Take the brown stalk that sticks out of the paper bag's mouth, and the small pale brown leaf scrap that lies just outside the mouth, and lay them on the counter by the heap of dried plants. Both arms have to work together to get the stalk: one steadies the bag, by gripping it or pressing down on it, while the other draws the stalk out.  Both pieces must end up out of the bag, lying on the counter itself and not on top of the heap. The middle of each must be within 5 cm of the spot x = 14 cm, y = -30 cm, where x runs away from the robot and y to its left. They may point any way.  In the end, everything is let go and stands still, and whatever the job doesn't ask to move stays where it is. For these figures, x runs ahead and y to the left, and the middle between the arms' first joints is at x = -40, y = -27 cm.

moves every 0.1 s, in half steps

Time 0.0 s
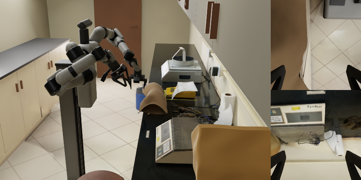C520 R488632626558581493514499599089e395627599 L504681737499600502400499508089e457593795

Re500500500
R504498499504502500500e502502499 L496502500
R510498498511506500500e504504499 L496502500
R516498498515508499500e506506498
R520494497521512499500e507508497
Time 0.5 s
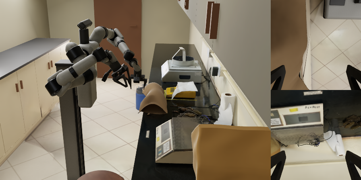C520 R490633626557582495516495599089e396627599 L504681737499600502400499508089e457593795

R526492495525514499500e512508498
R532490494529516498500e516510496
R536488493532516499500e518510496
R540488492534518500500e519510495
R546488491538520499500e521512494
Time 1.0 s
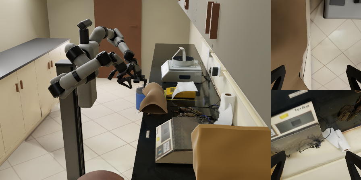C520 R498632625556582511530468590089e400630597 L504681737499600502400499508089e457593795

R550488492540522500500e524514495
R552488491541524502500e528514496
R557486492541524502500e530512495
R560488495544522503500e533512496
R561490497546522504500e535512496
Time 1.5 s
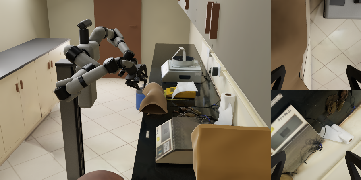C520 R512632625556577530547440565089e408633596 L504681737499600502400499508089e457593795

R564492500545522507500e537512497
R565496503544522509500e540510498
R566500510545522511500e542510499
R566502516543522512500e545508500
R564510523540520517500e548506501
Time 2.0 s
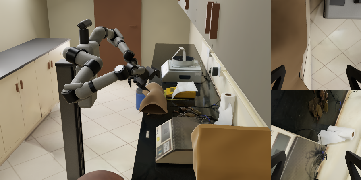C520 R527635629554569549565429528089e418636596 L504681737499600502400499508089e457593795

R562512530537518518500e550502503
R561514537533516520500e550498503
R555518546531516520500e551496505
R548524555528514524500e550494507
R542528561522512526500e550492507
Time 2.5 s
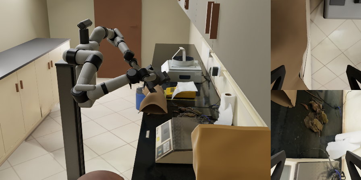C520 R539642641547564560580440502089e429636597 L504681737499600502400499508089e457593795

R535532564517510528500e550488509
R525532567512510527500e548486510
R518538570510510526500e545484511
R508542572505508526500e543484512
R499544566499506526500e543482512
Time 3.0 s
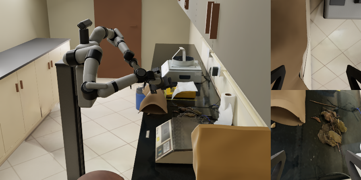C520 R542656661532570564594466490089e441632600 L504681737499600502400499508089e457593795

R491542563495504526500e541478512
R485542557492504524500e537478514
R480544550489504523500e535478513
R475542541488504519500e530478512
R472540534485504518500e528478511
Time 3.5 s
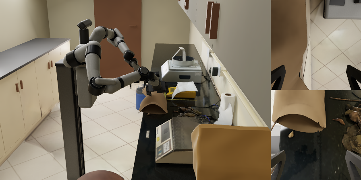C520 R535669675516580558599487490089e449627603 L504681737499600502400499508089e457593795

R471538526485504516500e526478512
R472536521483502513500e523480511
R473532512485502510500e519482510
R477528507485502510500e516484509
R482524503486502509500e516484509
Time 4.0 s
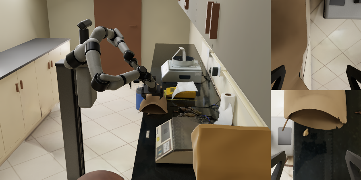C520 R527679680507588547600498491089e454623605 L504681737499600502400499508089e457593795

R485518501489502506500e511488507
R489512500493502503500e508492504
R495508498e505494502
R499504498e503498503
hold
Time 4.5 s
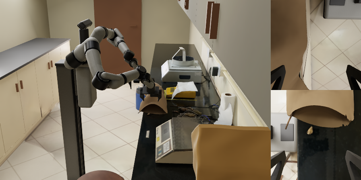C520 R525681680505590543600499490089e455621606 L504681737499600502400499508089e457593795

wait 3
R493510505496506501495 L515500501496500500495
R485516510496510501495 L531502503489500500495
R470526524499512503490 L552504515485498501490
R463530533498516501490 L562508524484496502490
R452538537500518504490 L565508520481496501490
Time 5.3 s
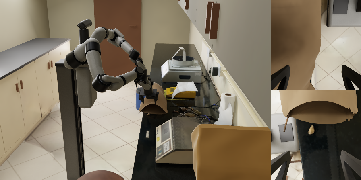C520 R522685681510592538598498479075e455625607 L513681736499600490401500511075e457593796

R453536539500516504490 L562508517480496503490e506504500
R459534534499518503490 L562508517480496503490e511508496
R458534537499516503490 L568504515480496499490
R470522528501508502490 L542500504487498499490
R473518525501508502490 L527510505489498504490
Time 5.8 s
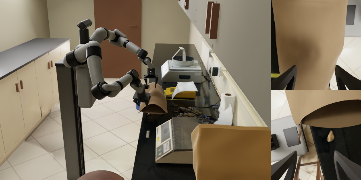C520 R513695688513593534593500464053e453638613 L529681740499596473400502508054e459596796

R477518519498512501490 L529514502485500506490
R474518527501510502490 L537512508486498503490
R483510517502506499492e497512510 L517508504493498503490
R486506514502504499490e500506506 L500518500497500503490
R490508512500504500490 L497522499499500503490
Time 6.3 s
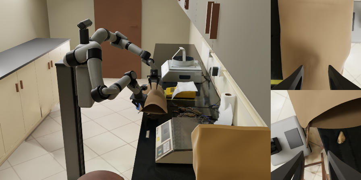C520 R508698692516593532590500457033e451643616 L533684740498594466400500508034e461599795

R492508512500506500492 L501524502501500502490
R487510511 L503520503500500500490
R490508508500504500500 L503516503500500500490
R493504505 L503514503500498500490
R492504507500504500500e501502504 L506512504502498499490
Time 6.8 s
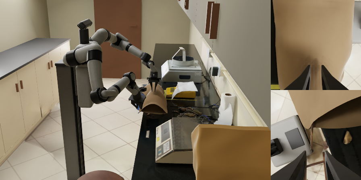C520 R506700693516594531589500454027e450647618 L533687740496594466400499509016e462602795

R494502507e504500505 L508512504502498499492
R495504508500502500500 L508512504499498498494
R498504505 L505510502499498498495
L506506504
R498504501 L506502504
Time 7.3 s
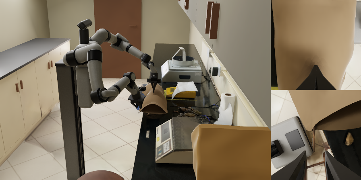C520 R506700694518594531588499452027e450647619 L533689740496594465400499509000e462603794

L506502504
L506502504
L506502504
L504502505
hold
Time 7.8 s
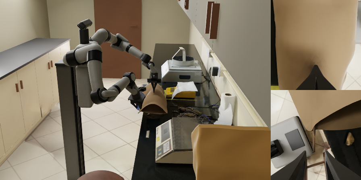C520 R506701694517594530588499452027e450648619 L534689741497594465400500508000e463603794

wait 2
R500524504
R499542509
R499542513
R502522512
R507512508
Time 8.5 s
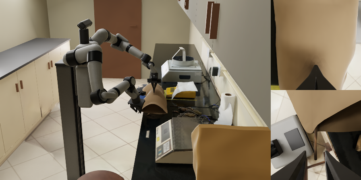C520 R505709695517594529588499452027e449649620 L534689741497594466400500508000e463603794

R504508505
R502506506e507490497
R502500506502500499495e509490497
R503496503502500499495
R507494502502500499490
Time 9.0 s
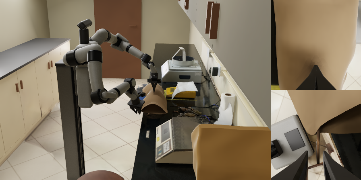C520 R505711696517594529588499452022e450649620 L534689741497594466400500508000e463603794

R505496502502500499490
R505496502502500499491
R503496503502500499494
R503496503502500499495
R501498502502500499495
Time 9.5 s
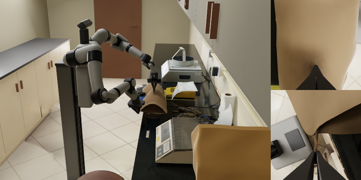C520 R505710696517594530588500452004e450649620 L534689741497594466400500508000e463603794

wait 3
R502498499500500500505
R504498500
R508496499
R513494500
R516496498 L500506500
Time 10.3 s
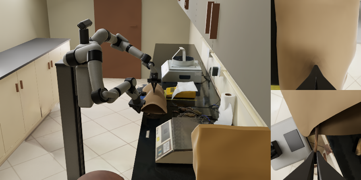C520 R506710696517594530588499452004e451648620 L534689741497594466400500508000e463603794

R515496501 L500512500
R511498500e516484498 L499510498
R509498501e516482496 L500508494
R514498497 L500508494
R506500500 L498512494
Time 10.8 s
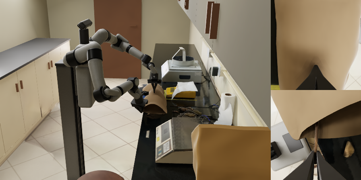C520 R510708695518594530587499451004e454645620 L535691741498594466400500507000e463604794

L496512495
R498502505 L496514495
R495504504 L499514496
R495504504 L499514496
R495502504 L496510495
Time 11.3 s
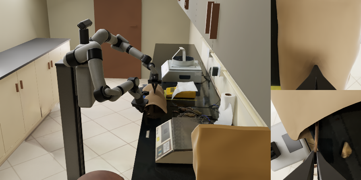C520 R511708695518594530587499451004e454645620 L535691741498594466400501508000e463605794

R495502504 L495510498
R495502504 L495510498
R496502501 L494510496
L495510498
L495510498
L495510498
L495510498
L495510498
L495510498
L494510496
L495510498
R494500485 L495510498
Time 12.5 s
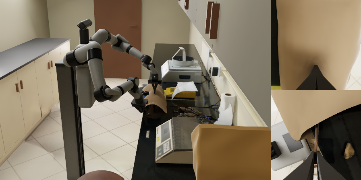C520 R510708695517594530588499452004e454645620 L535691741498594466400501508000e463605794

R491500469 L495510498
R484498446 L494510496
R483494436 L494510496
R490496455 L494510496
R495494457 L494510496
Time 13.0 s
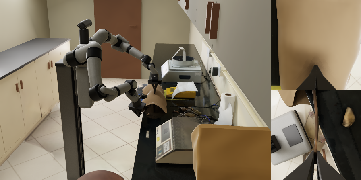C520 R506710684516594529588500452004e449639611 L535691741498594466400501508000e463605794

R497488463 L494510496
R498492454 L495510498
R500494470 L494510496
R516472475 L495510498
R531452469 L495510498
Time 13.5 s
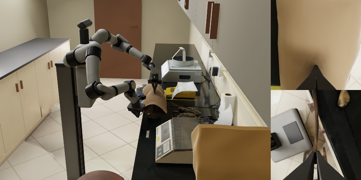C520 R504709677514594530588502452004e446635606 L535691741498594466400501508000e463605794

R533460473 L494510496
R515482490 L495510498
R500494504 L495510498
R498496505 L495510498
R498496507 L494510496
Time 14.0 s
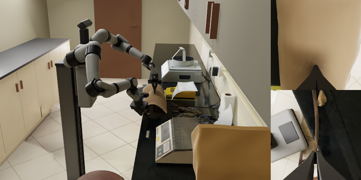C520 R509703673517594529587499452004e447630604 L535691741498594466400501508000e463605794

R500498504 L494510496
L494510496
L494510496
L494510496
L494510496
L495510498
L494510496
L495510498
R522500496500498500500 L495498498
R544500492500496500500 L494486496
R573498484497494497500 L493476498501502502512
R581496483497494497500 L494470500501502502512
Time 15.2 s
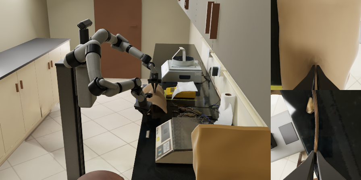C520 R517703672515594531589501455004e451629606 L535689741499594466400502508006e463603794

R574496485499494496500 L493472505501500502509
R574496485499494496500 L489476504500500504521
R577498482497494499500 L487478505500502504520
R575496485497494497500 L487480505499502503512
R576494487499494496500 L487478505499502503521
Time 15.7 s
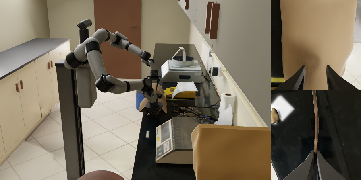C520 R533704670513594532592501461004e460626612 L534684743499594466400501507035e461599795

R578494486499494498500 L489478504499502503520
R578492481497494497500 L489478504499502503511
R578490486499494496500 L488478502499502503521
R571492491499494498500 L487478500499502503520
R562494488 L490480502499502503512
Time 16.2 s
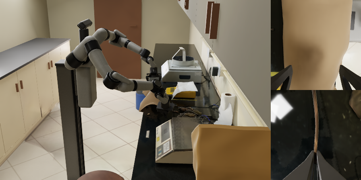C520 R550704667511594533594501466004e468625620 L533680745499594466400502507069e459596796

R550492492499496496500 L490486502
R534504494 L487486500500502504520
R522516492 L487484499499502503520
R514520493 L489484500499502503511
R512516493 L491488499
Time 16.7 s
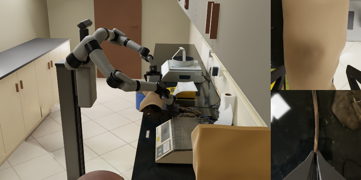C520 R557706666512594533595499468004e472626626 L533677746499594466400502507088e457594797

R509514495 L490490497
R510512492 L490490497
R508510493 L490492497
R505512492 L492494495
R504514492 L492496495
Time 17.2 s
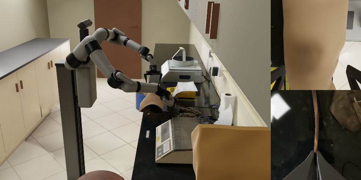C520 R558708666512594533595500468004e473627628 L532676747499594466400501507088e457593797

R503510490 L491496493
R504506492498500501515 L491496493
R505504492497500499515 L492496495
R505500492497500499510 L495498498
R504502492
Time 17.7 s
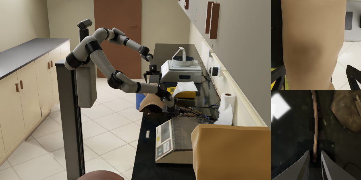C520 R558709666511594533595500468017e473627628 L532676746498594466400501508088e457593797

R504502492
R504502492
R502502493
R502500493
R502500493
R500500496
hold
R501486497
R501474497
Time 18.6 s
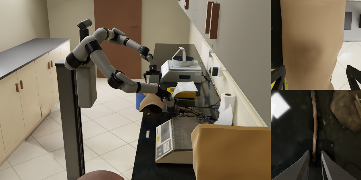C520 R558709665512594532595499468017e473627628 L531676746498594466400500508088e457593797

R478466508500506500500
R455460534501508502500
R441478541500508500505
R436492539500510500505
R445502529501510502500
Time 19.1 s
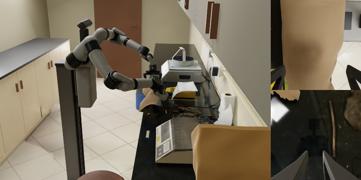C520 R550701672516594531592497461021e469626621 L531676746498594466400500508088e457593797

R435510533501510504500
R433502538501510502500
R437502538501508504500
R437504536501508504507
R438502534501510502507
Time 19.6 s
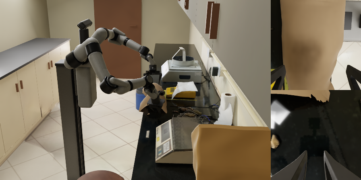C520 R535702680518594529588498453026e463632618 L531676746498594466400500508088e457593797

R441500537503508503500
R463502522
R474498516501504502500
R472496517500506500500
R468496523
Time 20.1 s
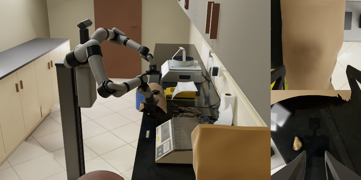C520 R527702684519594528586498448027e459637618 L531676746498594466400500508088e457593797

R471498519503502501500
R478496515501502502500
R480496514
R483496513503502501500
R485494516
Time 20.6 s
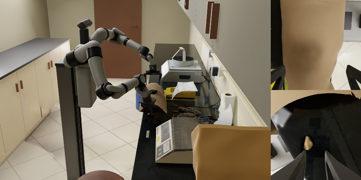C520 R523703686519594528585498447027e458640619 L531676746498594466400500508088e457593797

R484496514503502501500
R484494514
R487494511e504494499
R492494507e506490498
R498494505
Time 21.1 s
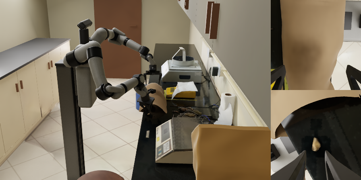C520 R521702689519594529584500446027e457641619 L531676746498594466400500508088e457593797

hold
R497498503
R497500503
R497500503
R497500503
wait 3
R505520507500506500500
R510538509500510500500
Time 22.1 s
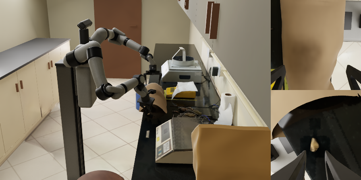C520 R521704689520594528583499444027e457642620 L531676746498594466400500508088e457593797

R509540512501510502500
R508526505500506500500
R509514501
R507510497
R503510497
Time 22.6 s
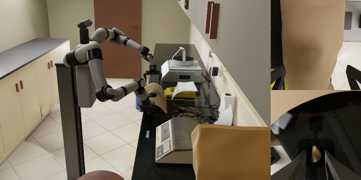C520 R522709690520594528581500442027e457645623 L531676746498594466400500508088e457593797

R504506499500502500495e506494498
R502504499500502500495e506492498
R501506497498500501490
R501504497498500501490
R500504496500502500490
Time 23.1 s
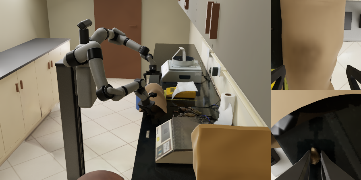C520 R522709691521594528581500442014e458644623 L531676746498594466400500508088e457593797

R500504496500502500493
R499502498500500500495
R501502497500500500495
R503496497500500500505
R504488494
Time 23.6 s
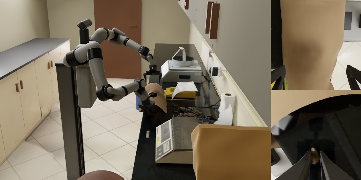C520 R522709691521594528581500442014e458644623 L531676746498594466400500508089e457593797

R512476491
R521468488
R517472494
R506486500
R494496502
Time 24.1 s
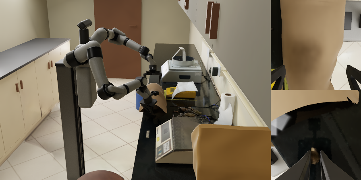C520 R526706689522594527581498441014e459642622 L531676746498594466400500508089e457593797

R494496502
R495496504
R494496502
R497498503
R499496503
R501496502
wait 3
R515500494
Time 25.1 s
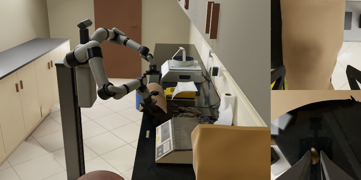C520 R525706689520594528581500442014e460641622 L531676746498594466400500508089e457593797

R530500489
R557500476
R573496473
R553494482
R552494485
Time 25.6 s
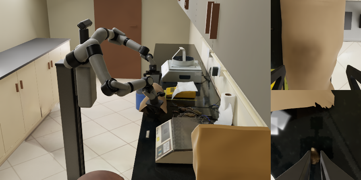C520 R536705684519594528581501441014e465636623 L531676746498594466400500508089e457593797

R559500482
R548500480
R546494485
R545498490
R549498482
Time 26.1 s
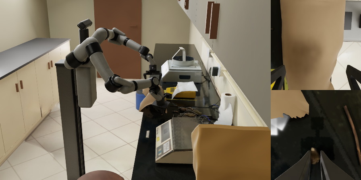C520 R545706681519594528581501441014e469632626 L531676746498594466400500508089e457593797

R534496487
R526502495
R524510495
R522512492
R519508493
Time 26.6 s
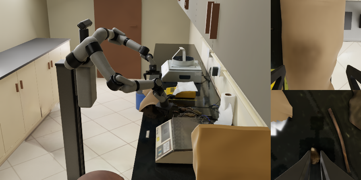C520 R551708678519594528581501441014e472631629 L531676746498594466400500508089e457593797

R518504496
R518504496
R514502497
R510504498
R507508497
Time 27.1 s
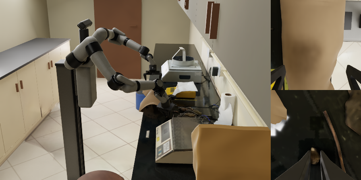C520 R553709678519594528581501441014e473631631 L531676746498594466400500508089e457593797

R505508496
R506506498499500498514
R506504498499500498513
R506504498499500498509
R505504496
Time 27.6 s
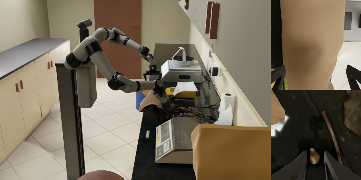C520 R553709678520594528581500441026e473631631 L531676746498594466400500508089e457593797

R505504496
hold
hold
hold
R500486500
R500472500
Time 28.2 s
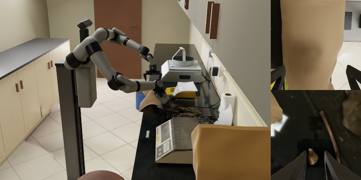C520 R554709678520594528581500441026e473630631 L531676746498594466400500508089e457593797

R497452499500500500508
R496438495498500501508
R495436491497500499523
R488440490498500501520
R484444487499500503530
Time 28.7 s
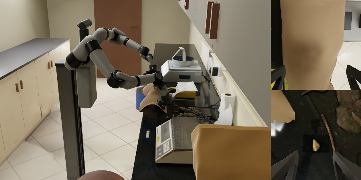C520 R552695677521594528581500442056e472625626 L531676746498594466400500508089e457593797

R487442483498500501520
R486440486500500500529
R484440487501500502520
R489464489499502503511
R494484496
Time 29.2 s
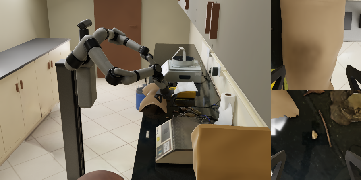C520 R551684674521594527581499441089e471620621 L531676746498594466400500508089e457593797

R494496500
R493498503
R493498503
R493498503
R496500501
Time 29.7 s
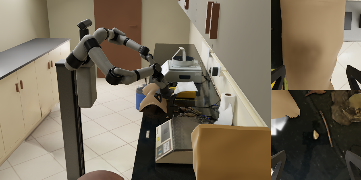C520 R550683674521594528581500441089e471620621 L531676746498594466400500508089e457593797

hold
hold
hold
hold
hold
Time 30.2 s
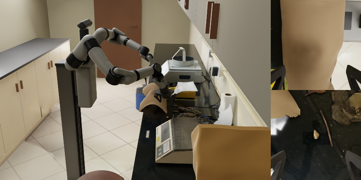C520 R550683674520594528581500441089e471620621 L531676746498594466400500508089e457593797

hold
hold
hold
hold
hold
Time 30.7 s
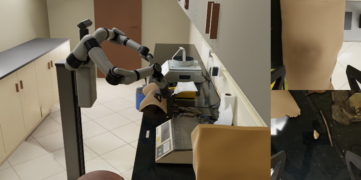C520 R550683674520594527581500441089e471620621 L531676746498594466400500508089e457593797

hold
hold
hold
hold
hold
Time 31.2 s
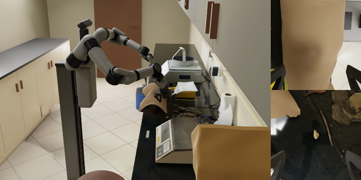C520 R550683674520594527581500441089e471620621 L531676746498594466400500508089e457593797

done
